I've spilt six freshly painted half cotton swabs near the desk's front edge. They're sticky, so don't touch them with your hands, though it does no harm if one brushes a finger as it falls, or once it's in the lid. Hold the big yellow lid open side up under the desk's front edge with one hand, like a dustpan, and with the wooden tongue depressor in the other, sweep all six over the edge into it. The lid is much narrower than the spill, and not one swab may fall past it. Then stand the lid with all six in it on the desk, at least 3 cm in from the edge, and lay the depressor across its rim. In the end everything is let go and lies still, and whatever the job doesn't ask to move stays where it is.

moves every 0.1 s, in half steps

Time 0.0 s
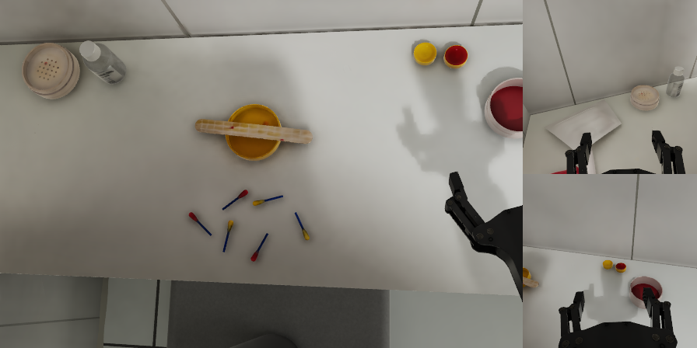C574 R530650282477525594597501523072e523601150 L369650289530524592595501469072e365599157

L531502504498506500500
L560506509498514500500
L576502513498518500500
L545502508498510500500e503518506
L547500508500510500500e505520505
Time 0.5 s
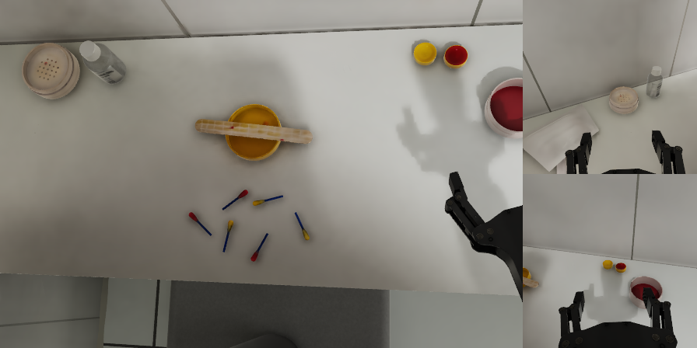C574 R530650282477525594597501523072e523601150 L381651291539527588592501460072e364602158

L562504512500512502500
L576502515500516500500
L547498508500510500500
L545498508498510500500
L564504510498514502500
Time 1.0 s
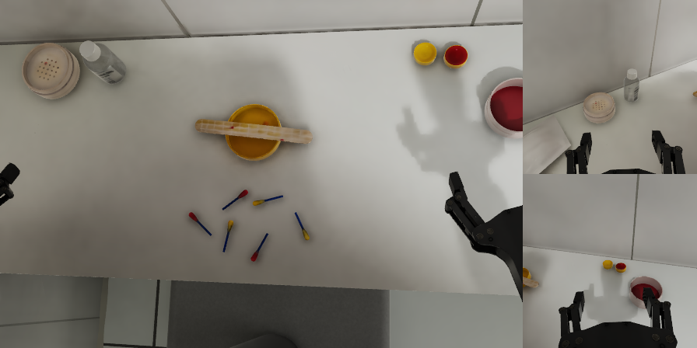C574 R530650282477525594597501523072e523601150 L395653293547529583587501450072e361606162

L576502513500516502500
L547500508500510500500
L547498508500510498500
L564504508498514500500
L576500511498518500500
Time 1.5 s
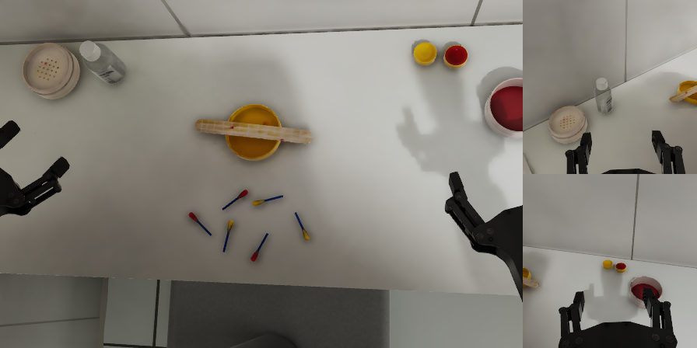C574 R530650282477525594597501523072e523601150 L411655295556531576580500441072e357613168

L545498508500510500500
L546498510500512502500
L564504510498516502500
L574502513498520502500
L543504509498512502500
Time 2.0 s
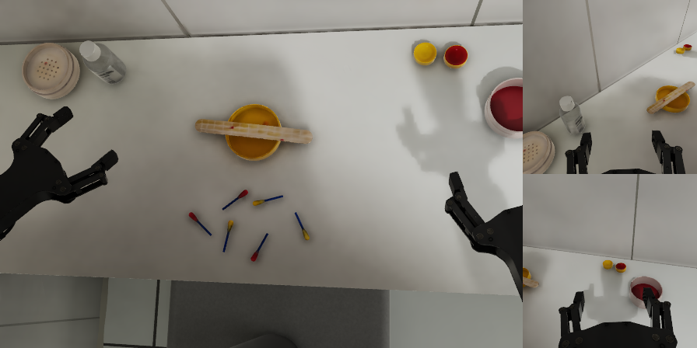C574 R530650282477525594597501523072e523601150 L425655298565534568572500431072e354622178

L544506511499520504477
L560516513495532509477
L540504513501520506486
L530504512501522506500
L539516509495532509500
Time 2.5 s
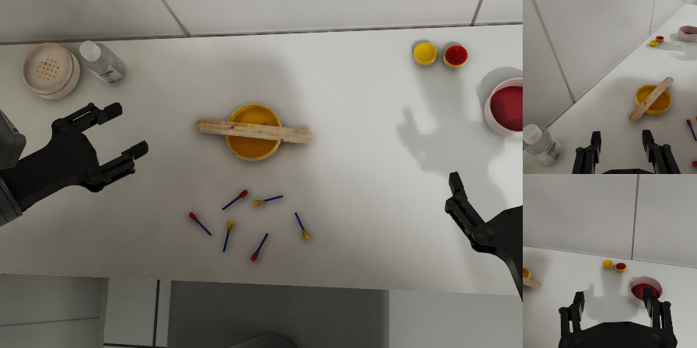C574 R530650282477525594597501523072e523601150 L436659299576540551555501416050e349629194

L536512518497534510500
L532510516498536512500
L528512517498536512500
L524512517498536512500
L512510513499520508500
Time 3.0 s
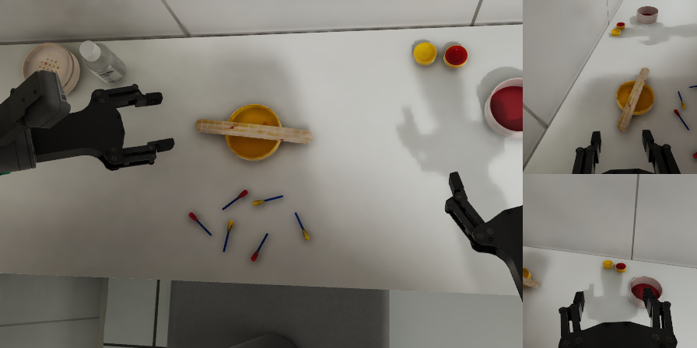C574 R530650282477525594597501523072e523601150 L444662302584549524526502403050e346632219

L510506515501516506500
L515512506497522508500
L512508513499520508500
L507504509500512504500
L507504505499510504500
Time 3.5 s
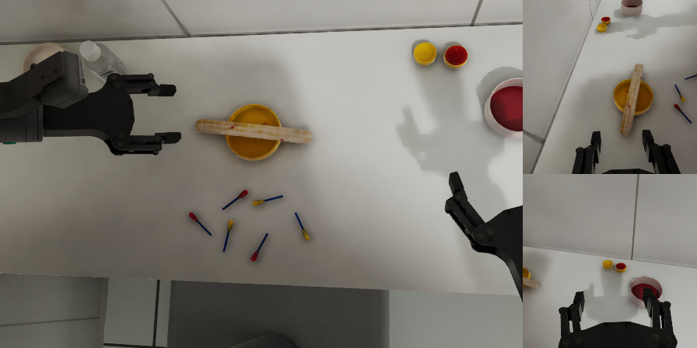C574 R530650282477525594597501523072e523601150 L447664303584554510511501401050e347632230

L508508503499514504500
L511506507499514504500
L511508507499514506500
L511506507499514506500
L505502505500508502500e496488529
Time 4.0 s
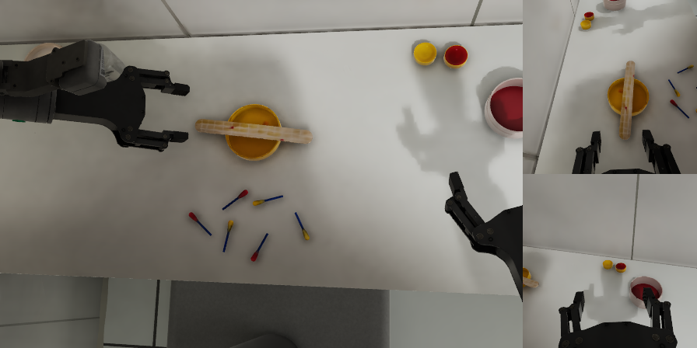C574 R530650282477525594597501523072e523601150 L449665304582557499499500400050e349632239

L501500506e492488513
L498504500
hold
hold
hold
L523506493500506500476
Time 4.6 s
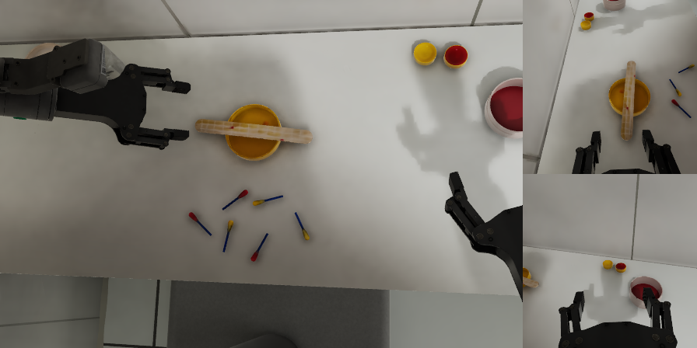C574 R530650282477525594597501523072e523601150 L450666304582557498498500400046e349631241

L547510486500512500476
L557512485500516500485
L557512487500516500500
L551518488500514500500e525498537
L543524489500512500500e518496532
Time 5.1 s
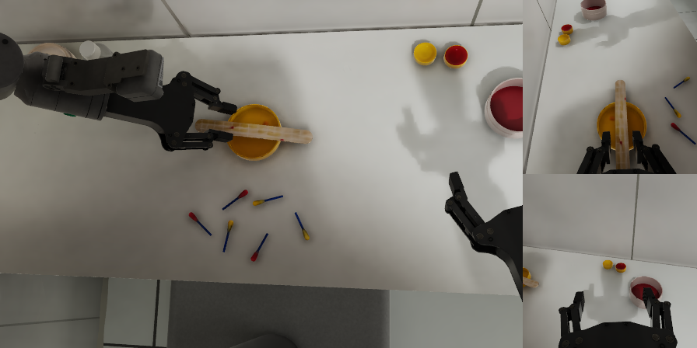C574 R530650282477525594597501523072e523601150 L463670300581557488485500401027e356632248

L521518493500506502500
L508512499
L500512502
L502510500500500500482
L504508500500500500482e495492509
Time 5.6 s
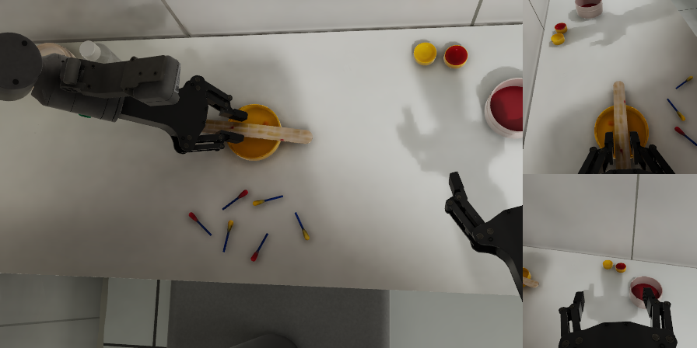C574 R530650282477525594597501523072e523601150 L465672300581557487484500401018e357632250

L504506500500500500488e495492509
L498504500500502502494
L498494500500500502494
L498486500500500502494
L495470493
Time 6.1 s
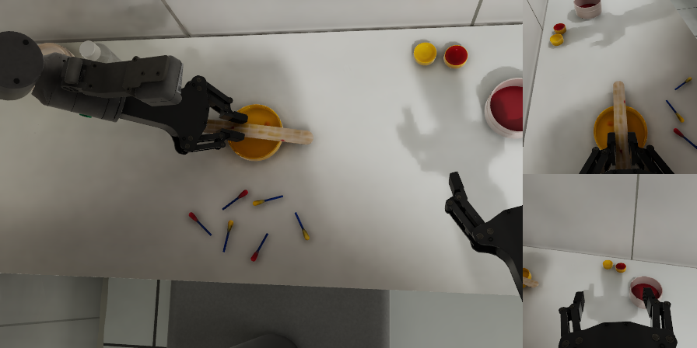C574 R530650282477525594597501523072e523601150 L465671299581558486483500401015e356631251

L492460485
L495474491
L498492496
hold
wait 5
L501500496e501504494
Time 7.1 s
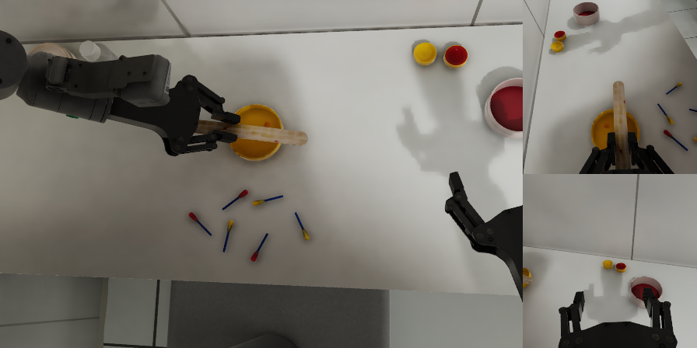C574 R530650282477525594597501523072e523601150 L464666298581558486483500401015e354631250

L507498489500498496490e502512484
L514498480499494492490e506520467
L515498472499492490490e510530448
L514498466499490490490e512534432
L510496465499484488490e514534418
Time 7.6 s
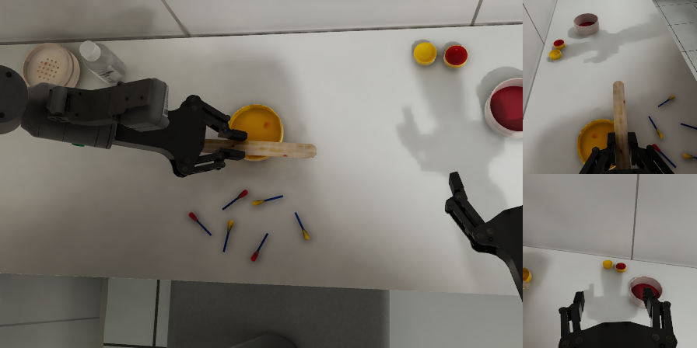C574 R530650282477525594597501523072e523601150 L467666292585551492490500400015e356636238

L502494468499480488490e514532404
L488498471499476490490e517526393
L475500477499472494490e518516385
L461506479498470498490e517506381
L449510482496468500490e517494381
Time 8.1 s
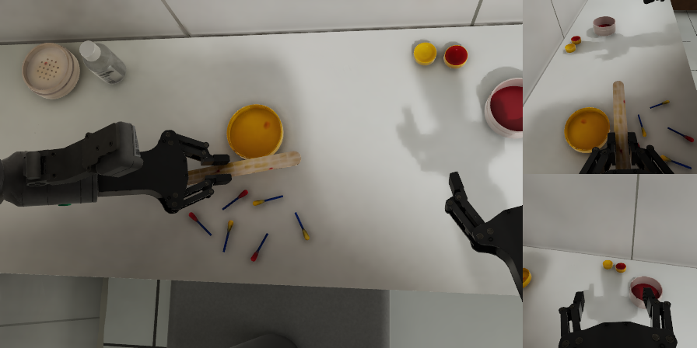C574 R530650282477525594597501523072e523601150 L461666286588547512514500401015e360640211

L437514484495466505490e518484383
L431518482495468509490e517474391
L429520481495472511490e516468401
L429520481496474513490e514466416
L437518484498478512490e512466432
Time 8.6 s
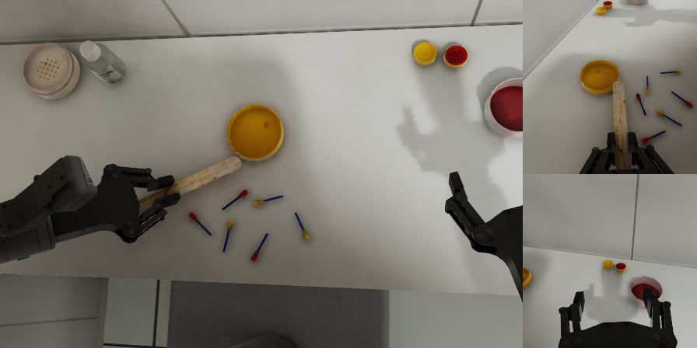C574 R530650282477525594597501523072e523601150 L444670282577555532539499408015e364634187

L452514486497486510490e508474451
L471508492499492506490e507484473
L488502498e502492488
hold
hold
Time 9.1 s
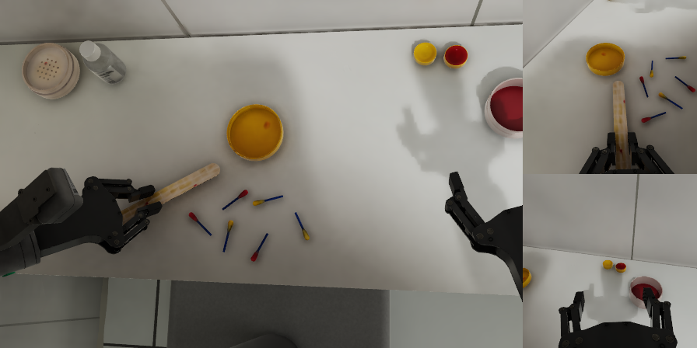C574 R530650282477525594597501523072e522601150 L438671280574558535544500410015e365631180

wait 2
R470508504498500500500 L500506498500494502490
R443514509496498499500 L499510494500488502490
R439510510 L505508489498488500490
R439510510496498500500 L505508489498488498490
R433514510 L505508489498488498490
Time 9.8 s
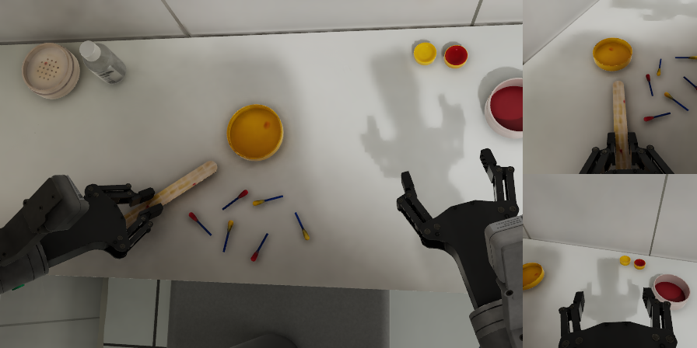C574 R517654284477529593597500525072e520602150 L438673280569559543553500415015e368628175

R437508512498498500500 L505510489498490500490
R437512512496498500500 L505508493
R433512512496498500500 L503508496
R439510510 L500510498
R439510512498498500500 L500512498
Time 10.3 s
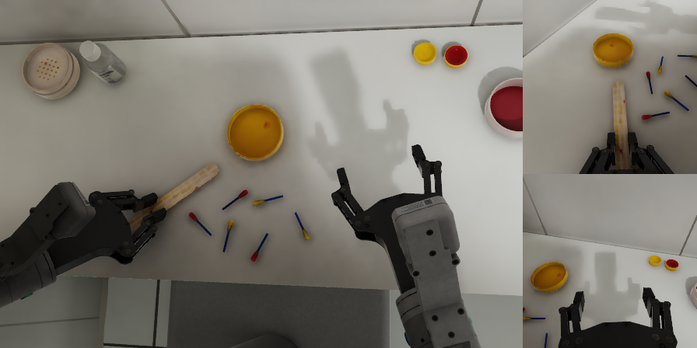C574 R502658286476533591597499526072e516606151 L438675279567559545555500417015e370627173

R433514512494498499500 L502512498
R437508512 L502512498
R437506512498498502500 L500510498498500500514
R433512510496498500500 L500510496
R439512510496498500500 L500512496
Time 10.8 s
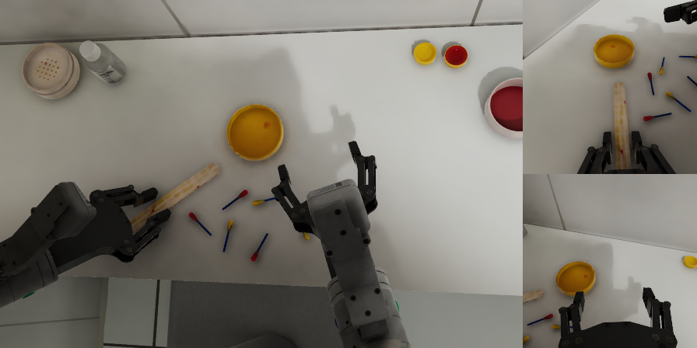C574 R486661289475537589596499528072e513611153 L439675279568558546556501417025e371627173

R439514512496498500500e502528518 L499512494496500500484
R439514512496498500500e505530522 L499512494496500500482
R439512510 L498512496498498500488
R463508507 L498510496498500500494
R477510511498498500500 L497510494496500502494
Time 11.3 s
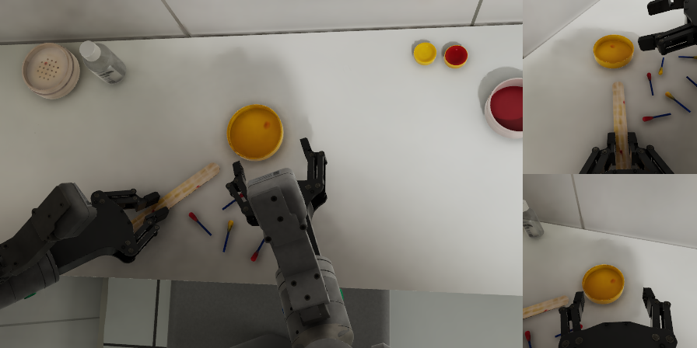C574 R474665291473539588596500529072e511617157 L439675279568558546556501417015e371627173

R482514518e509526523 L497510494496500502494
R482512520e511528525 L498508496
R484510514 L498508496
R487508512 L498508496
R489508509 L498508496
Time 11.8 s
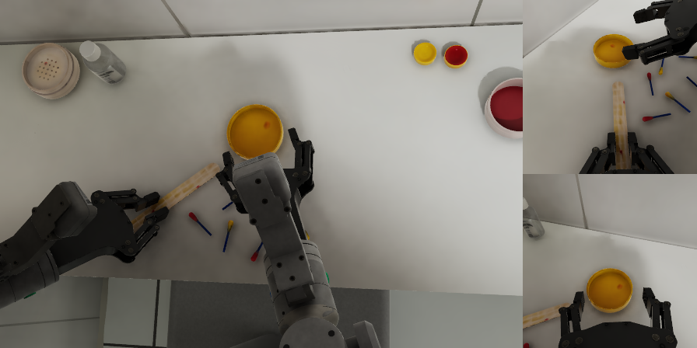C574 R470667295473540588596500530072e512622162 L439675279568558546556500417015e371627173

R491506509 L498508496
R493506509e514512514 L498508496
R493506509498500500500e516514516 L498508496
R491506505 L498508496
R494502503 L498508496
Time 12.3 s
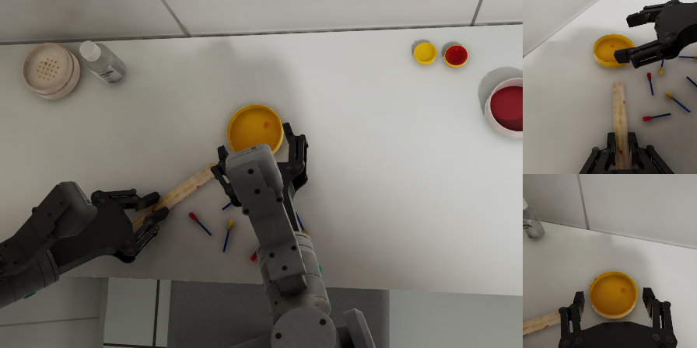C574 R468668297473540587596500530072e513625164 L439675279568558545556500417015e371627173

L498508496
L498508496
L498508496
L498508496
L498508496
L498508496
L498508496
R499512506 L498508496
R498522512 L498508496
R496524517 L498508496
R494520519 L498508496
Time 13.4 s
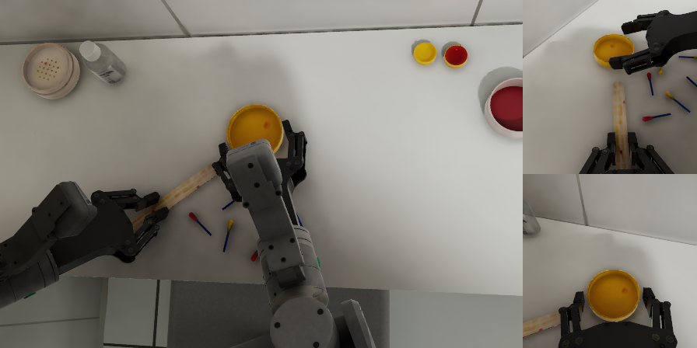C574 R468673299473541587596500529072e513627167 L439675279568558545556500417015e371627173

R496514515 L498508496
R495508511e514510516 L498508496
R497504504500500500483e516506512 L498508496
R498500500500498498483 L498508496
R500500500500500500489 L498508496
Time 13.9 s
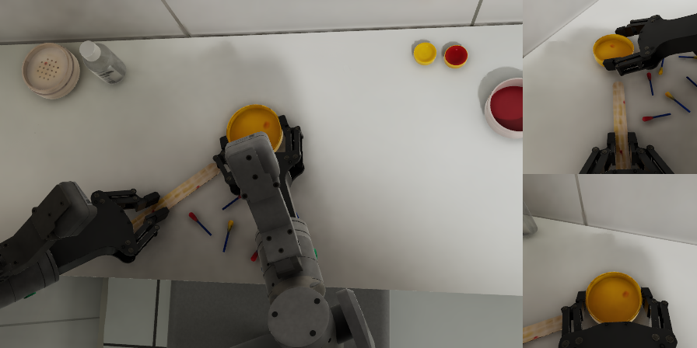C574 R467674301473541587596500529067e514629169 L439675279568558545556500417015e371627173

R500500500500500500489 L498508496
R500500500500500500489 L498508496
L498508496
L498508496
R500494498 L498508496
R502486498 L498508496
R503472492 L498508496
R504464485 L498508496
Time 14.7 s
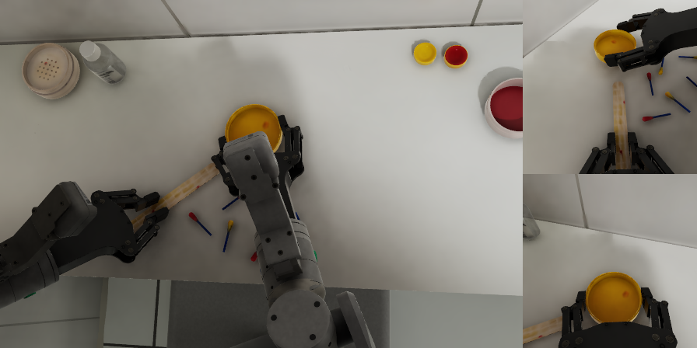C574 R467671300473541587596500529067e514628168 L439675279568558545556500417015e371627173

R503476490 L498508496
R501492496 L498508496
L498508496
L498508496
L498508496
L498508496
L498508496
L498508496
L498508496
L498508496
R499500472500494500490 L498506496
R497500442500486500490 L498504496
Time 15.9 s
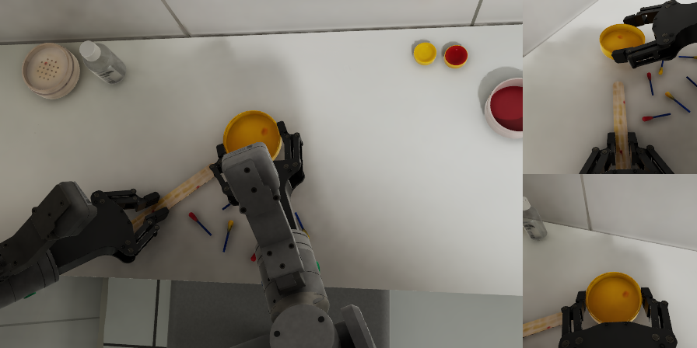C574 R467668295470540587595500532067e517624165 L439675279568558545556500417015e371627173

R497506424498484500490 L498504496
R498506452498490500490 L498504496
R496506452498490500490 L498504496
R496500438500486500490 L500504496
R497506424498484498490 L500502496
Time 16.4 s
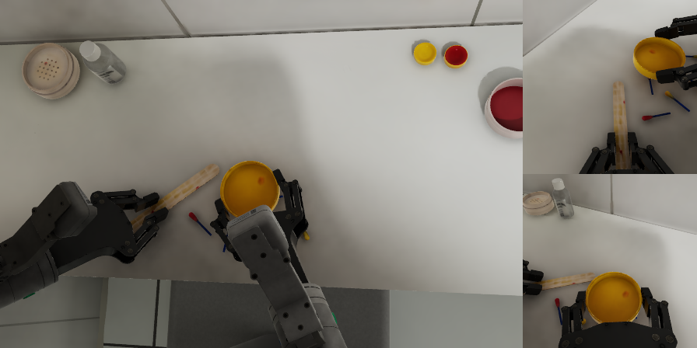C574 R466668280460540583590499543067e527613158 L439675279567559545556500417015e371627173

R498506454498492500490 L500502496
R496506452498490500490 L500504498
R496502436498486500490
R497506424498484498490
R498504454498490500490
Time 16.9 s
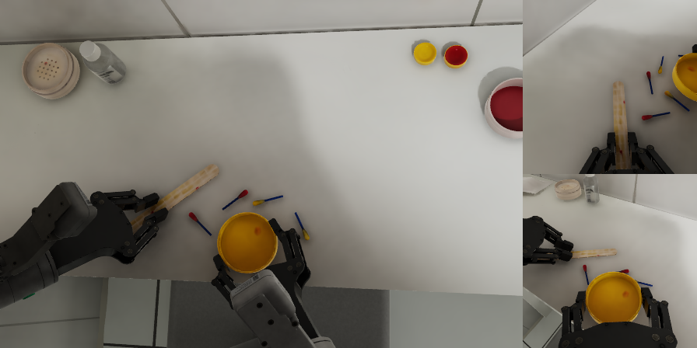C574 R466669266452540578585500553067e535601155 L439675279567559545556500417015e371627173

R498506452498490500490
R496504436500488500490
R496510422496484499490
R500508452496490499490
R500514452 L503502492500504500490
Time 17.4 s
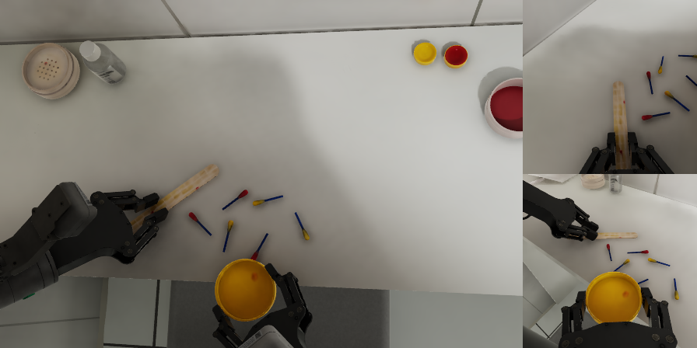C574 R465669253445540573580499560067e540592155 L439675279567559545555500417015e370627173

R498518438 L508502487500510500490
R495520446 L508502487498508500490
R498540468 L510502483498510500490
R500562480e500540512 L515502474498516500490
R500554486e504538514 L512502480500514500490
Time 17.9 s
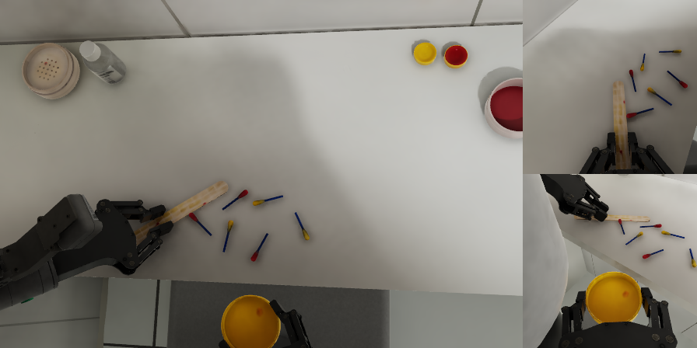C574 R465678243445541573580500560067e539593155 L441675275571559538547500412015e367627174

R496552497 L510502483500512500490
R494564501 L512502480500512500490
R495564505 L512502480498512500490
R489544511 L513502476498514500490
R484530516 L514502470500518500490
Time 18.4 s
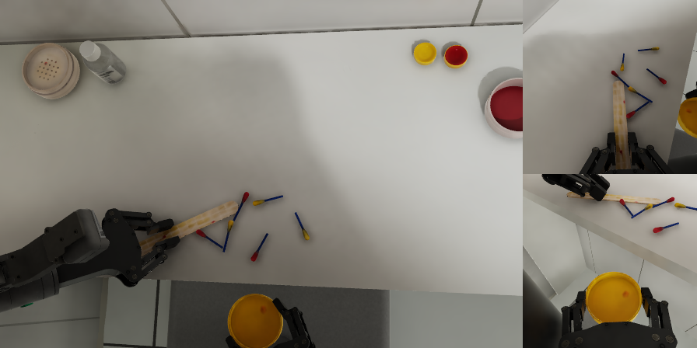C574 R463690245445541573580500561067e536603157 L443675269575559529536500407015e363627176

R480516521 L513502472500518500490
R482506520 L508502481500512500490
R484500518 L506502485500510498490
R487498512 L507502489498508498490
R489498509 L505502491
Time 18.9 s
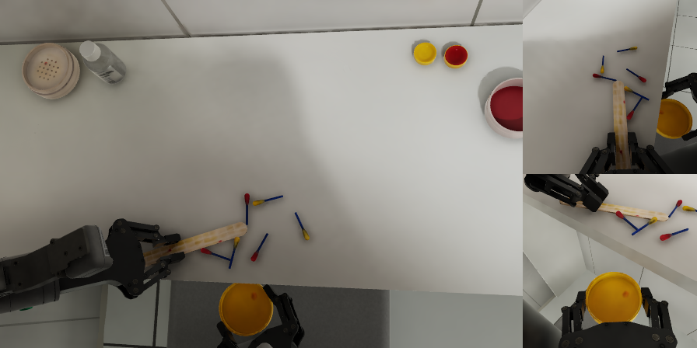C574 R460692248445541573580500560067e533607158 L445675266577559522527500404015e360626178

R489498509 L505502491500504500490
R487498512 L505502489500506500490
R487498512 L503502490498506500490
R489498511 L503502490498506500490
R491498507 L503502494
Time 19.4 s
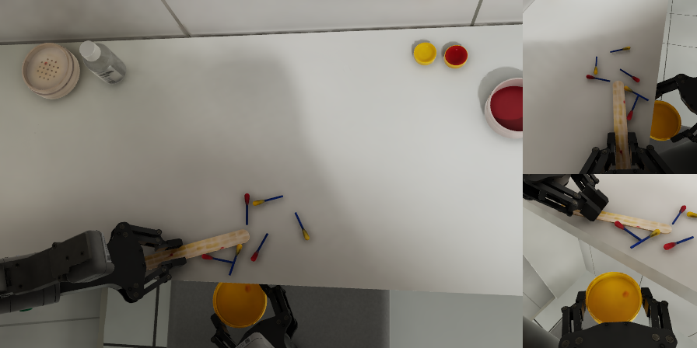C574 R458692251445541573580500560067e532609158 L446675264578559519523501403015e359627179

R494498503 L503502496
R496498500 L501502496
L501502496
L502502498
hold
L502502498
L502502498
hold
R496502500 L503502490500508500490
R494502501 L506502481500516500490
L507502475500520500490
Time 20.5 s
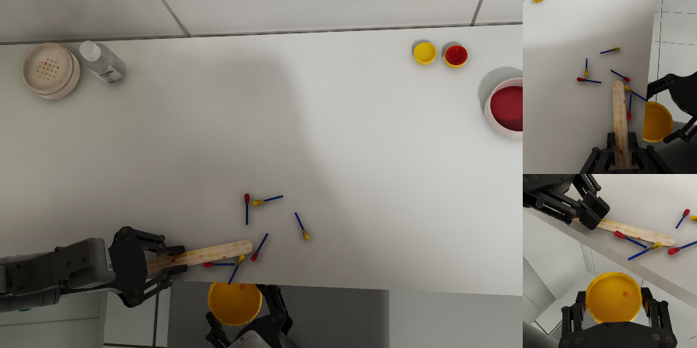C574 R457691251445541573580500561067e531609158 L446675261579560513516501401015e357627181

L507502473498522500490
L507502473498520500490
L507502475500516500490
L507502475500514498490
L507502475500514500490e469492524
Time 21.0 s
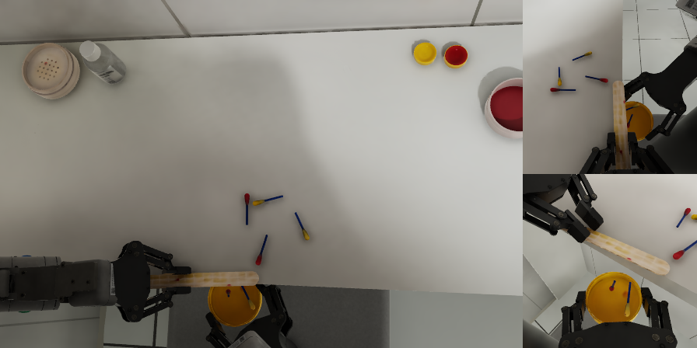C574 R457692251445541573580500561067e531610158 L448675255580560501501501400015e353627186

L504494485498508500490e469492526
L501486496
L503480512
L505476522
L507474523e487506528
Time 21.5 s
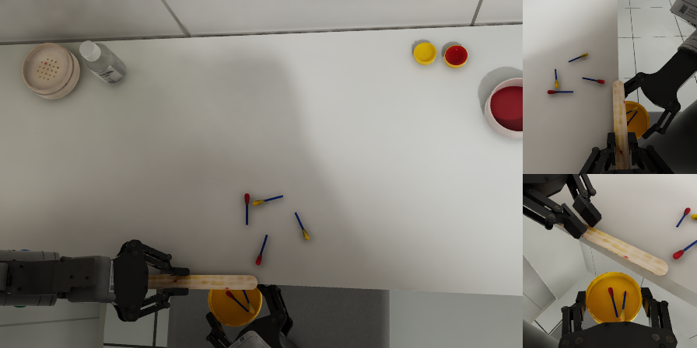C574 R457692251445541573580500561067e531610158 L448674256579561498499498400015e350628191

L507478521e483502528
L506482515
L506482513
L507482511
L507482511
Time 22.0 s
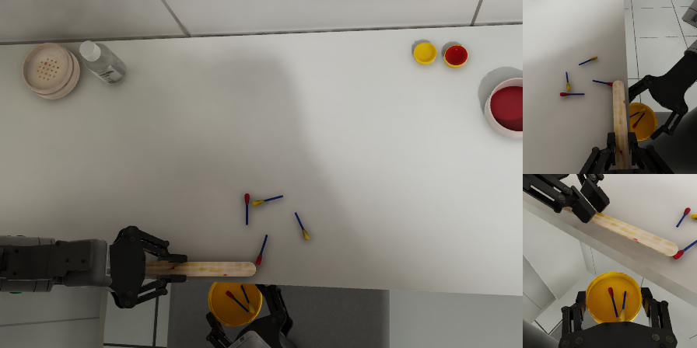C574 R457692251445541573580500561067e531610158 L448671259579561498499499400015e348628195

L507482511e485498522
L507484507e484496518
L504490503
L506490501
L506490501
L506490501
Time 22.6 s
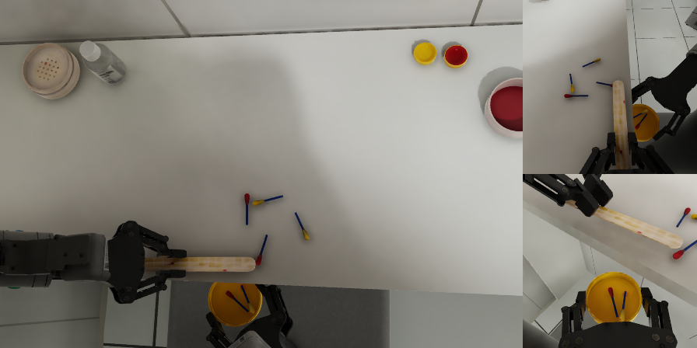C574 R457692251445541573580500561067e531610158 L448670260580561498498499400015e346628198

L506490501
L504494501
L504496501
hold
hold
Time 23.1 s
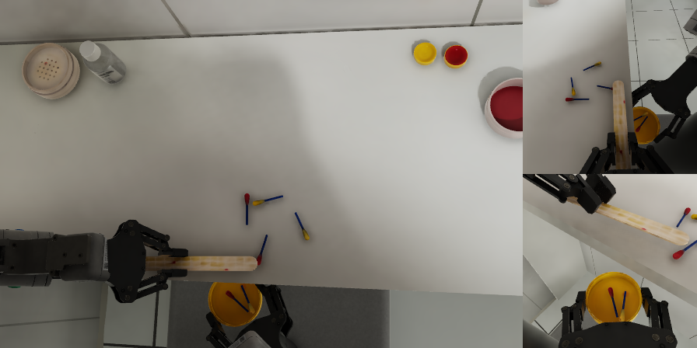C574 R457692251445541573580500561067e531609158 L448669260580560498498500400015e347628197

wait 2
R512498499500510500490 L498502518500486500490
R524496497500520500490 L499504536500474500490
R529492492500526500490 L497506539500470500490
R532486494500530500490 L495508541500470500490
R530490494498532500490 L495508539500470500490
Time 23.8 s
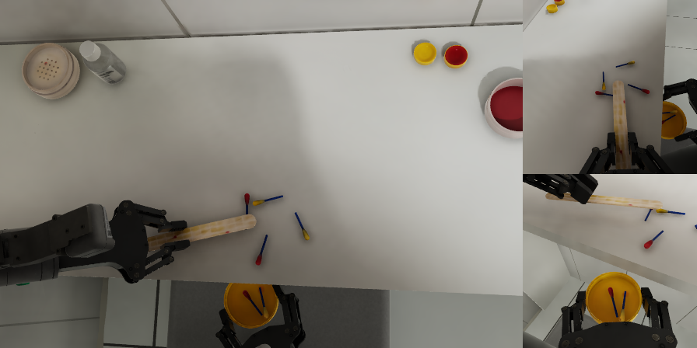C574 R463690251462540583591499542067e525605153 L448670270579559517522500402015e352630192

R528492497498532500490 L495508541500468502490
R528494497500526502490 L497506541498470500490
R528498495500520502490 L499506538500470500490
R530500494498520500490 L492516531500482502490
R532496496498522500490 L490522517
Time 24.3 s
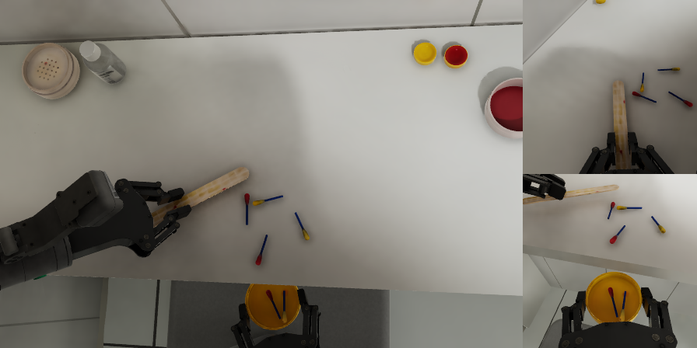C574 R471688250481540589598500521067e518602150 L447672279573560534543500410015e360632187

R518498498500512500490 L490524513
R506500499 L495520507
L505514489
L513508476
L521506459498504500490
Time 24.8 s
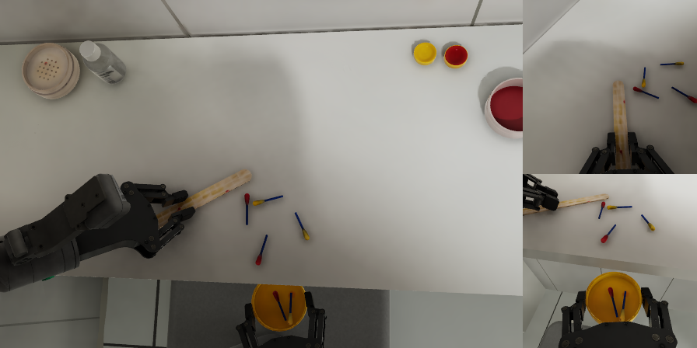C574 R472688250484540590598500518067e517601149 L448675278573560534543500410015e360632186

L524504453498506500490
L522504451498508502490
L522502451500508502490
L521502455500508500490
L519504457498508500490
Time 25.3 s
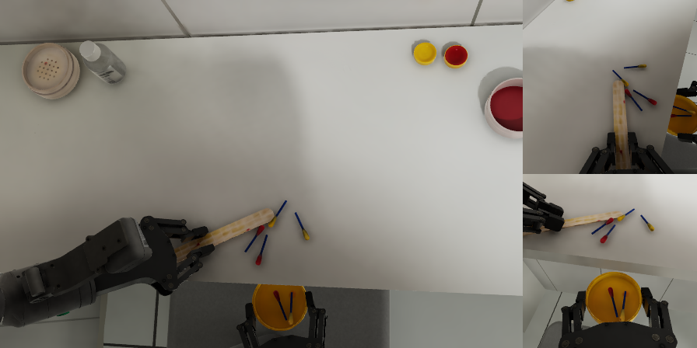C574 R472688250484540590598500518067e517601149 L454675267575560530537500407015e359628182

L509504475
L509502477500506500490
L507502477500506502490
L507504477500506502490
Re512502502 L506502483
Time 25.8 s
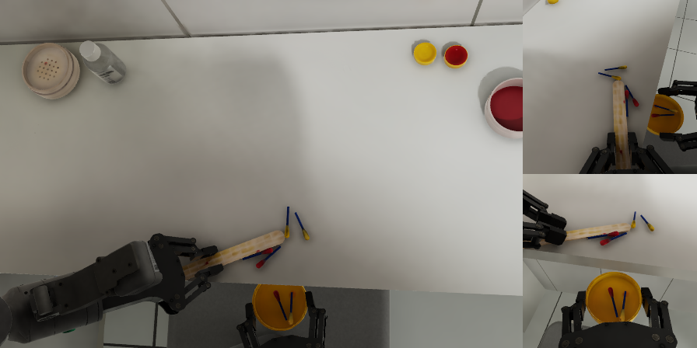C574 R472688250484540590598500518067e517602149 L457675261576560526533500406015e358627181

Re513502504 L504504485
L504502485500504502490
L504502485
L502502488500504500490
L502504488
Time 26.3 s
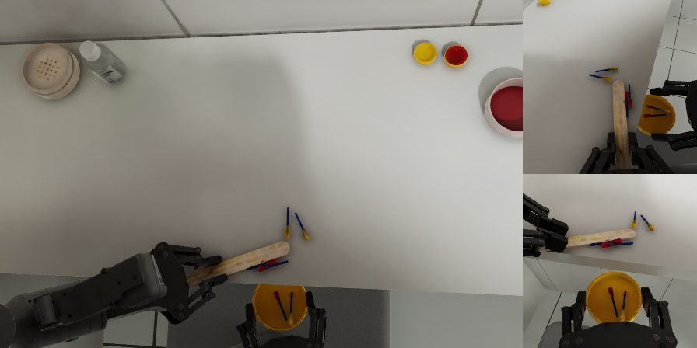C574 R472688250484540590598500518067e518602149 L458675259576560525531500405015e357626181

L501504492
L499504494
L498504496
L498504498
L498504498
L498504498
hold
L502502488500508502490
L507502475500512502490
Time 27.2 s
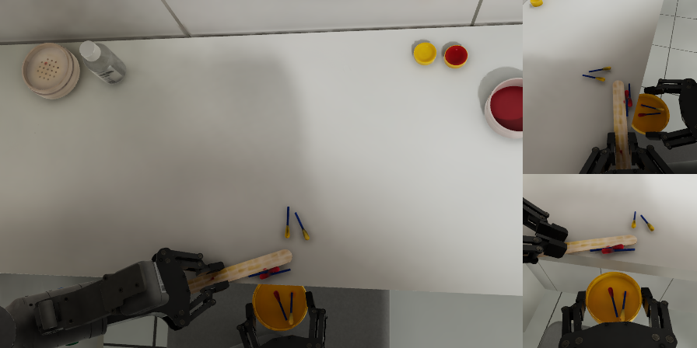C574 R472688250484540590598500518067e518602150 L459675256577560522527500404015e356626181

L507502473500516500490
L507502473498518500490
L503502479500518500490
L503502479500518500490
L501494492498512500490
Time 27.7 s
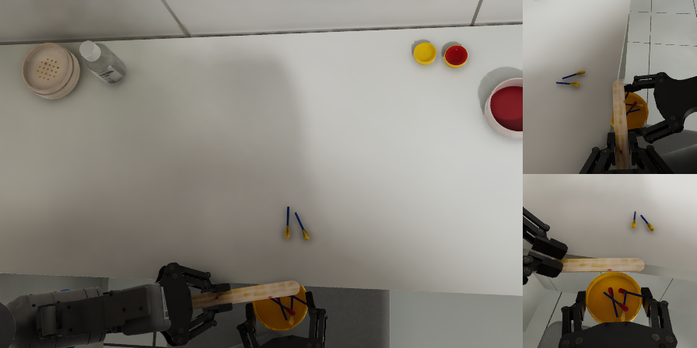C574 R472688250484540590598500518067e518602150 L460676250579560510512500401015e353627186

L500486504498506500490
L502480520502506500490
L504480530502508500490
L502482530502506500490
L501486526502504500490
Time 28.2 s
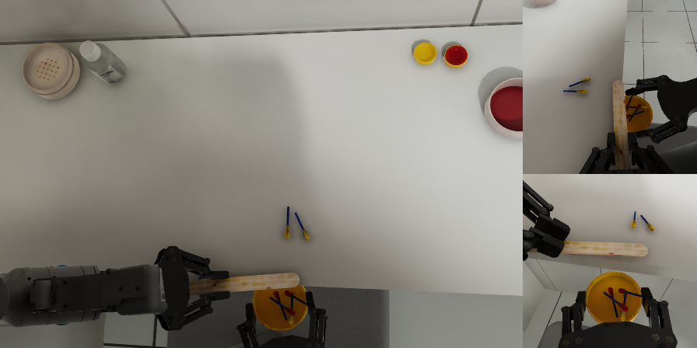C574 R472688250484540590598500518067e518602150 L460672254579561505506500400015e353631193

L500490520500504498490
L500490518500504498490
L500492516
L502492514500502500490
L502492514500504500490
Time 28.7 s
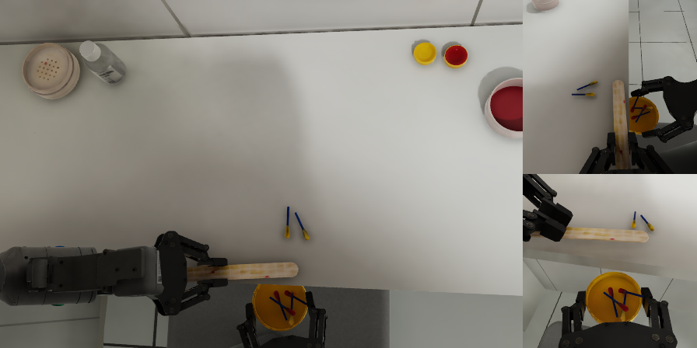C574 R472688250484540590598500518067e518602150 L460670258579561502502500400015e354634198

L502492514
L501496508
hold
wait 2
R506498499500504500490 L514500529500502498490
R512498500500506500490 L525504555500506500490
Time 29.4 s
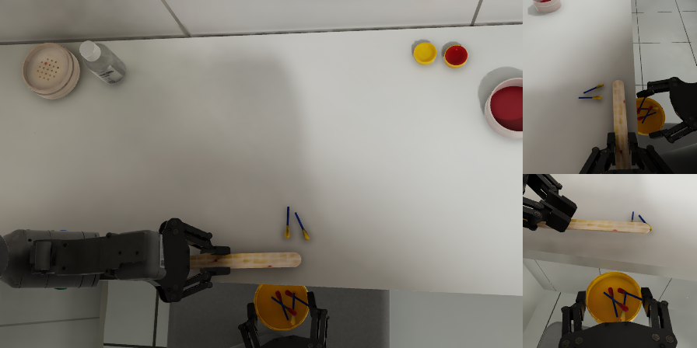C574 R473688250485540590599500517067e518602149 L462670262580561500500499400015e355636203

R510498499 L520502548
R512496500500506500490 L520502550502504500490
R516496500500508500490 L525506557
R512498499 L520502548500502500490e510510563
R506500499 L522502546500504498490e506504568
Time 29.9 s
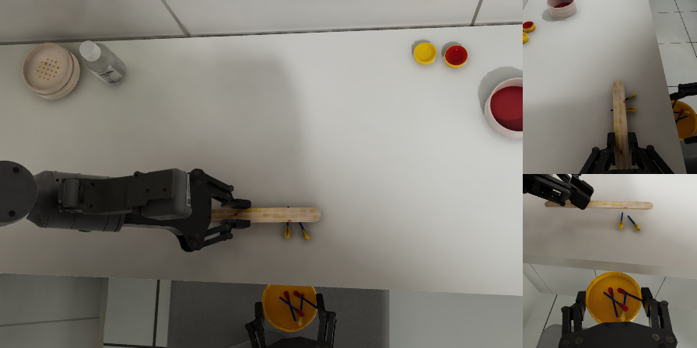C574 R475687250488540591599500513067e518601149 L467671275580560497497499400015e361642218

L524508560502506500490
L518504548
L513508527
Re510502503 L510518519500498500490e500498520
Re513502504 L505520511e496496515
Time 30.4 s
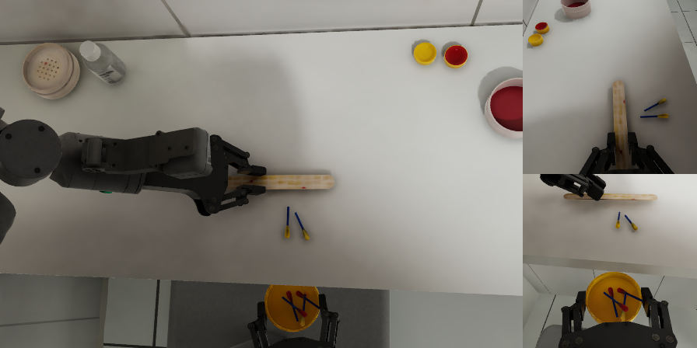C574 R476687250489540591599500512067e518601149 L471674284580560497496500400015e364643227

R496498500 L500518502
L496512486498504502490
L491506473
L485502460500508500490
L482502450500510500490e466484484
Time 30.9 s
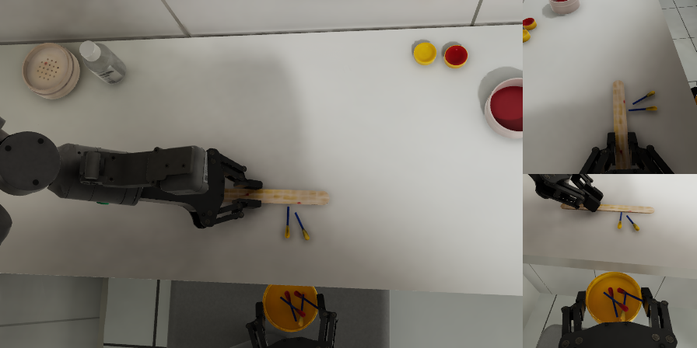C574 R476687250489540591599500512067e519601149 L469675279579561494492500400015e360641226

L481504448498508502490
L483502446500508502490
L487502441500506500490
L487502441500504500490
L487502445498504500490
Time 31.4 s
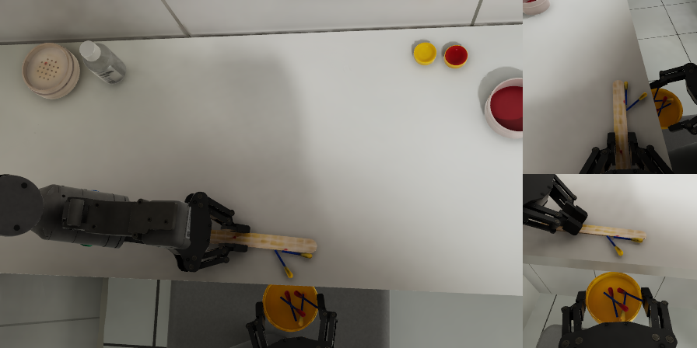C574 R476687250489540591599500512067e519601149 L465675266579561490487500401015e353638219

L488502451
Re511502505 L491502457
Re513504504 L491502461500502502490
L491502463
L493502463
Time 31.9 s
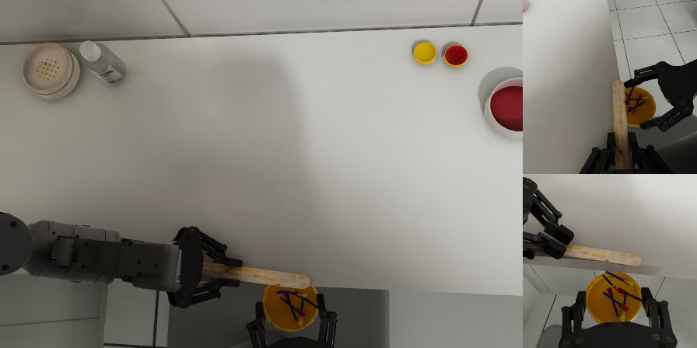C574 R476687250489540591599500512067e520602150 L463675256578561489486500401015e349634213

L497494478
L499486494
L501482510
L502482518502498500490
L502482520
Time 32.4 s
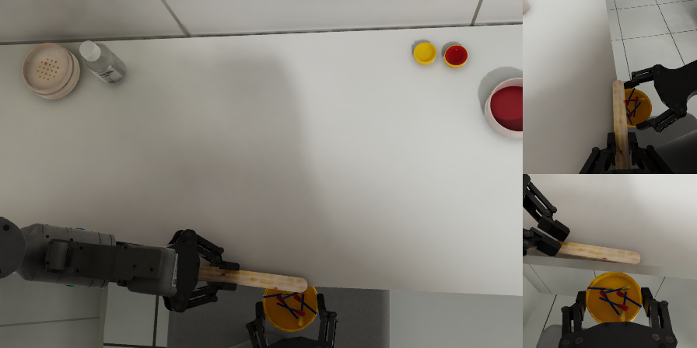C574 R476687250489540591599500512067e520602150 L462673256578562489487500401015e348634213

L502484514500496498490
L502486514
L501488510
L501488510
L503490510502498500490
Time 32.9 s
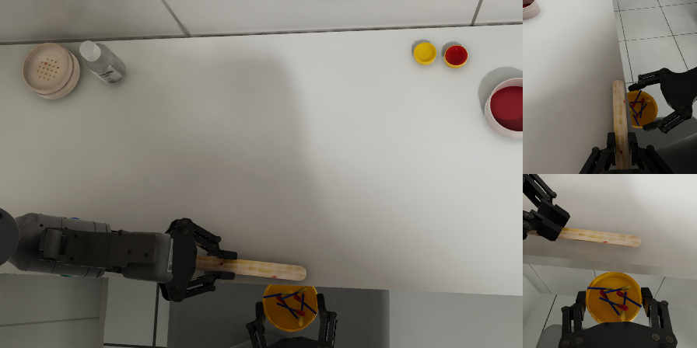C574 R476687250489540591599500512067e520602150 L462670259578561491489499401015e349635214

L503490510
L501494506
L500496504
hold
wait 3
R499502488 L515496522500504500490
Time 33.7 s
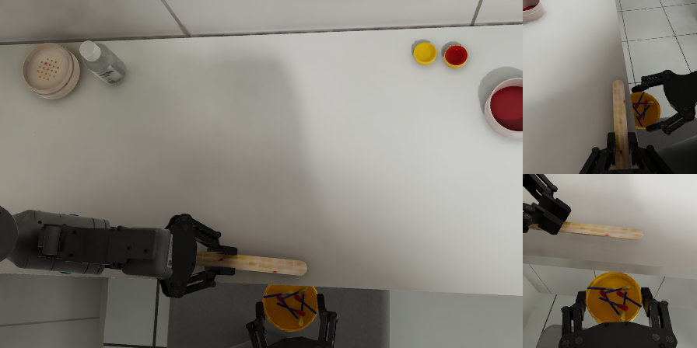C574 R476687250489540591599500512067e521601150 L463669261579561491488500401015e351636217

R499502474 L530494547500508500490
R498498464498498500490 L538496560502508500490
R500492464498494500490 L538496560500508500490
R503470473498490500490 L537496558500510502490
R504452483500488498490 L538496560502510500490e529496589
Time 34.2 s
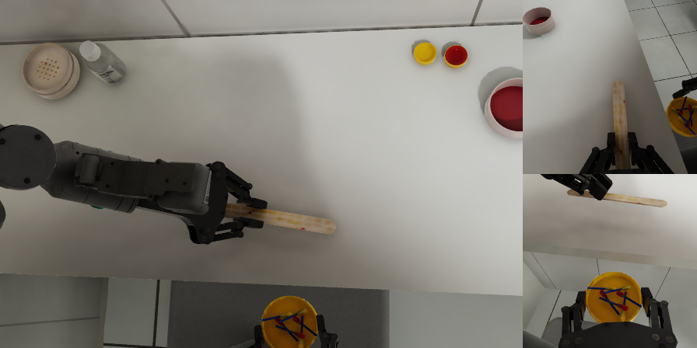C574 R476683243485541590599500517067e526595150 L473667274578561484480500402015e361640234

R507440495500484498490 L538496560502508500490e525488588
R508438503500480500490e588452525 L532498561500508502490
R515448526500472500490e609472549 L535494556500510500490
R513464543500464500490 L537496558500510500490
R516478561504466500490 L522498533e513476555
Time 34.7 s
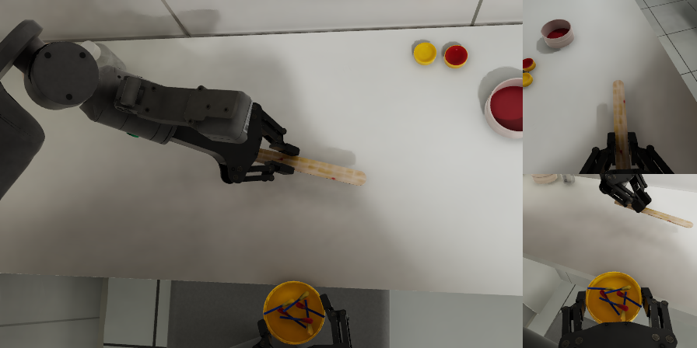C574 R479671249464542584592501539067e547587159 L482666288577560478472500404015e370638252

R517490568502470500490 L505500511e488478534
R516494566504474498490e565514568 L494508503
R514496567506474497490e559516571 L498506500
R513502569502474500490
R516504565504476498490 Le488486514
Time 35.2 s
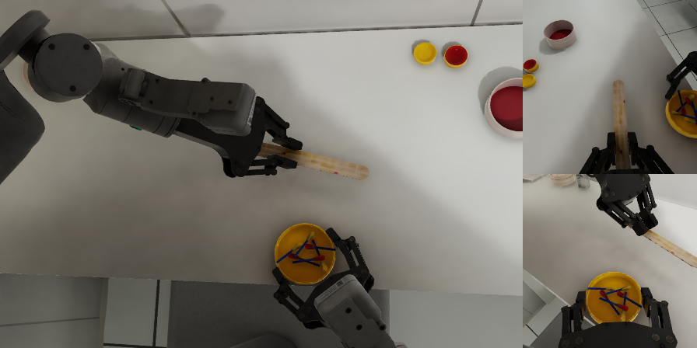C574 R482671265445541573580502560067e561591174 L482666289576561478472500404015e368635255

R513510555504484498490 Le484484516
R512518547502490498490 L496504502
R506516530
R504514516
R500508504500500500514
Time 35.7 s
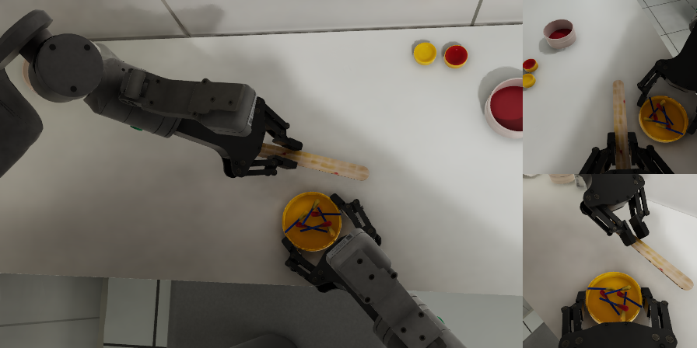C574 R483674273441541570576500565068e563596180 L482666289576561478472500404015e367633257

R502504502500500500505 Le488486514
R502504500 Le488486514
hold
R507494491 L502504471
R514488484 L505508443
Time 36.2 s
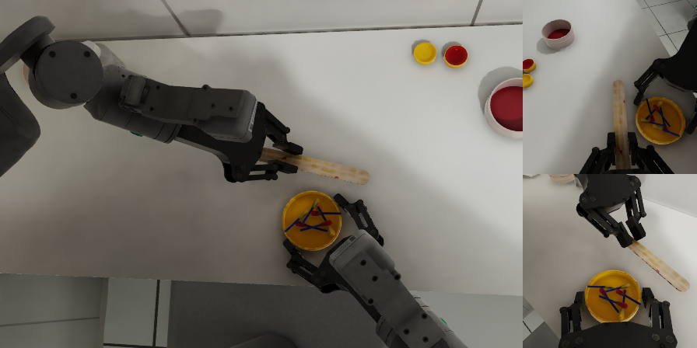C574 R484674272441540570576500565071e564594180 L482667286576561478473500404015e365633257

R526474469 L503512429
R535464457 L503510431
R526472465 L500510450
R524472465 L498516466
R533462458e456446419 L498520480
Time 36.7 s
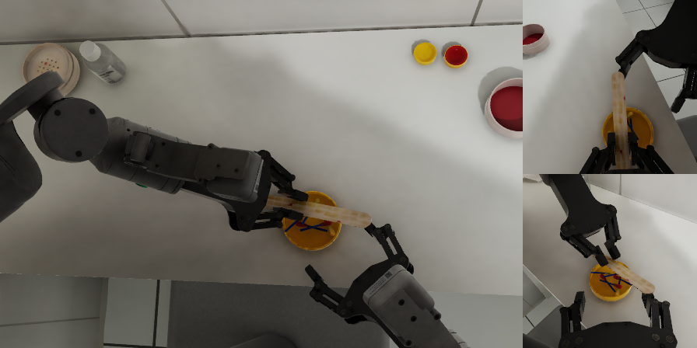C574 R491666263440540569576500566071e566579180 L483669274577560478472500404015e362635251

R528470462e416472377 L498518484
R523484487500506498500 L497516492
R510494503 L497516494
Re468514468 L496512497500500502514
Re459520459 L492510497500498504512
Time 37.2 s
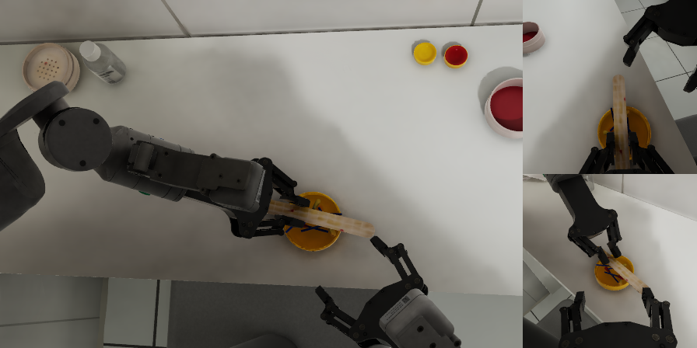C574 R494663259441541569576501565071e554577163 L482671273576561478472501404021e362635250

R505496507 L494506497498498502509
R503498506 L500498496
Re462520468 L496486499
Re449524460 L490474501
R505498505 L487466506
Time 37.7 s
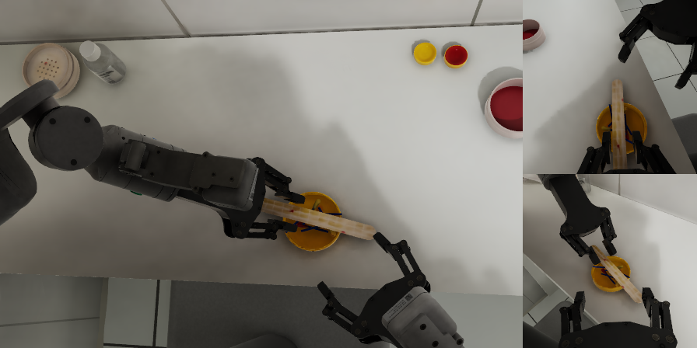C574 R495663260441541570577500564071e548580158 L481669273576561478473499404026e361635250

L485468506
Re458520473 L486472504
Re450526468 L488478503
R502498504 L492482501
L494486501
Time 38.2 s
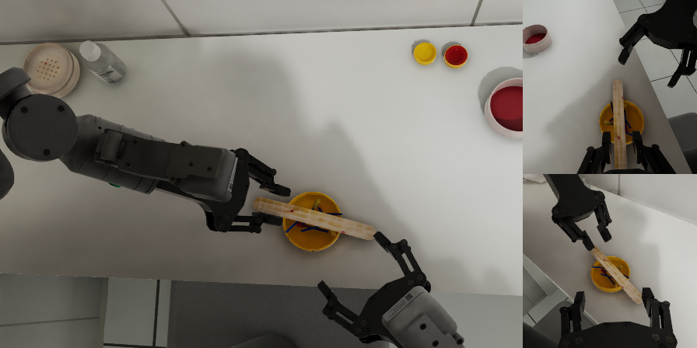C574 R495663260441541570577500564071e543583155 L478663274576561478473500404026e358633250

Re461520479 L494486501
Re453524476 L494486501
R502498504 L494486501
L494486501
Re472514487 L496492500
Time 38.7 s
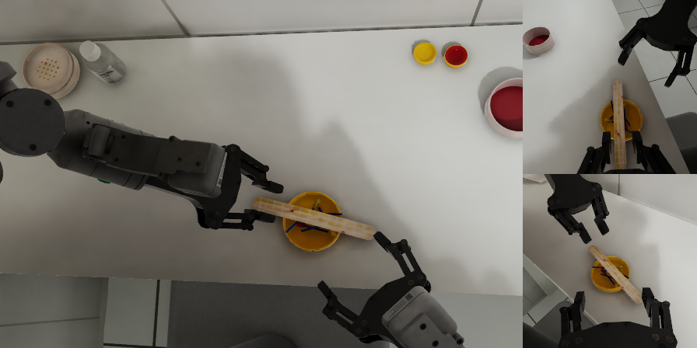C574 R495663260441541570576500564071e539585152 L476661275576561478473500404026e357632251

Re472514487 L500496498
L502496498
L502496498
L501498496
L501498496
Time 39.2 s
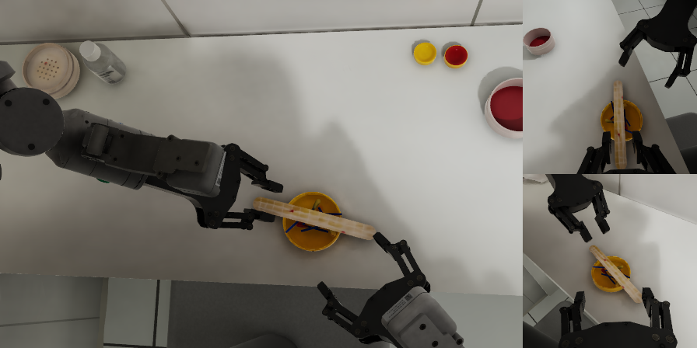C574 R495663260441541570577500564071e536586151 L476660275576561478473500404026e357632251

hold
hold
hold
hold
hold
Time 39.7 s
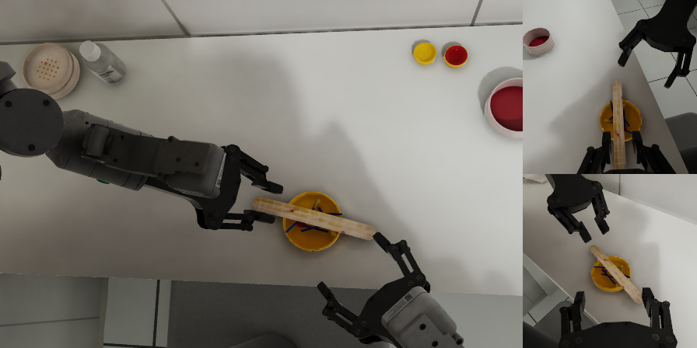C574 R495663260441541570576500564071e536586151 L476660275576561478473500404026e357632251

hold
hold
hold
hold
hold
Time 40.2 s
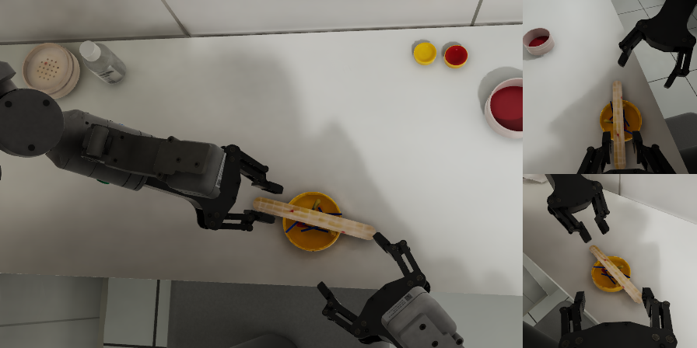C574 R495663260441541570576500564071e536586151 L476660275576561478473500404026e357632251

hold
hold
hold
hold
hold
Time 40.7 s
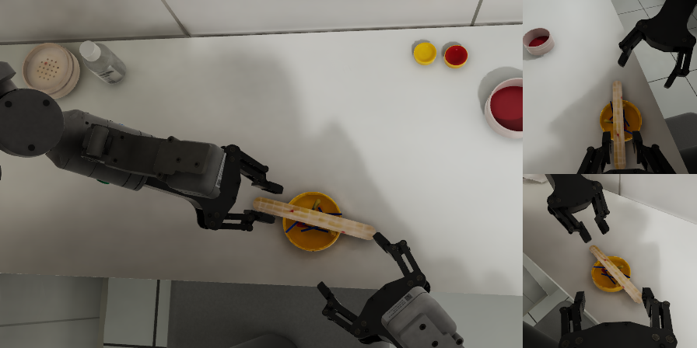C574 R495663260441541570576500564071e536586151 L476660275576561478473500404026e357632251

done
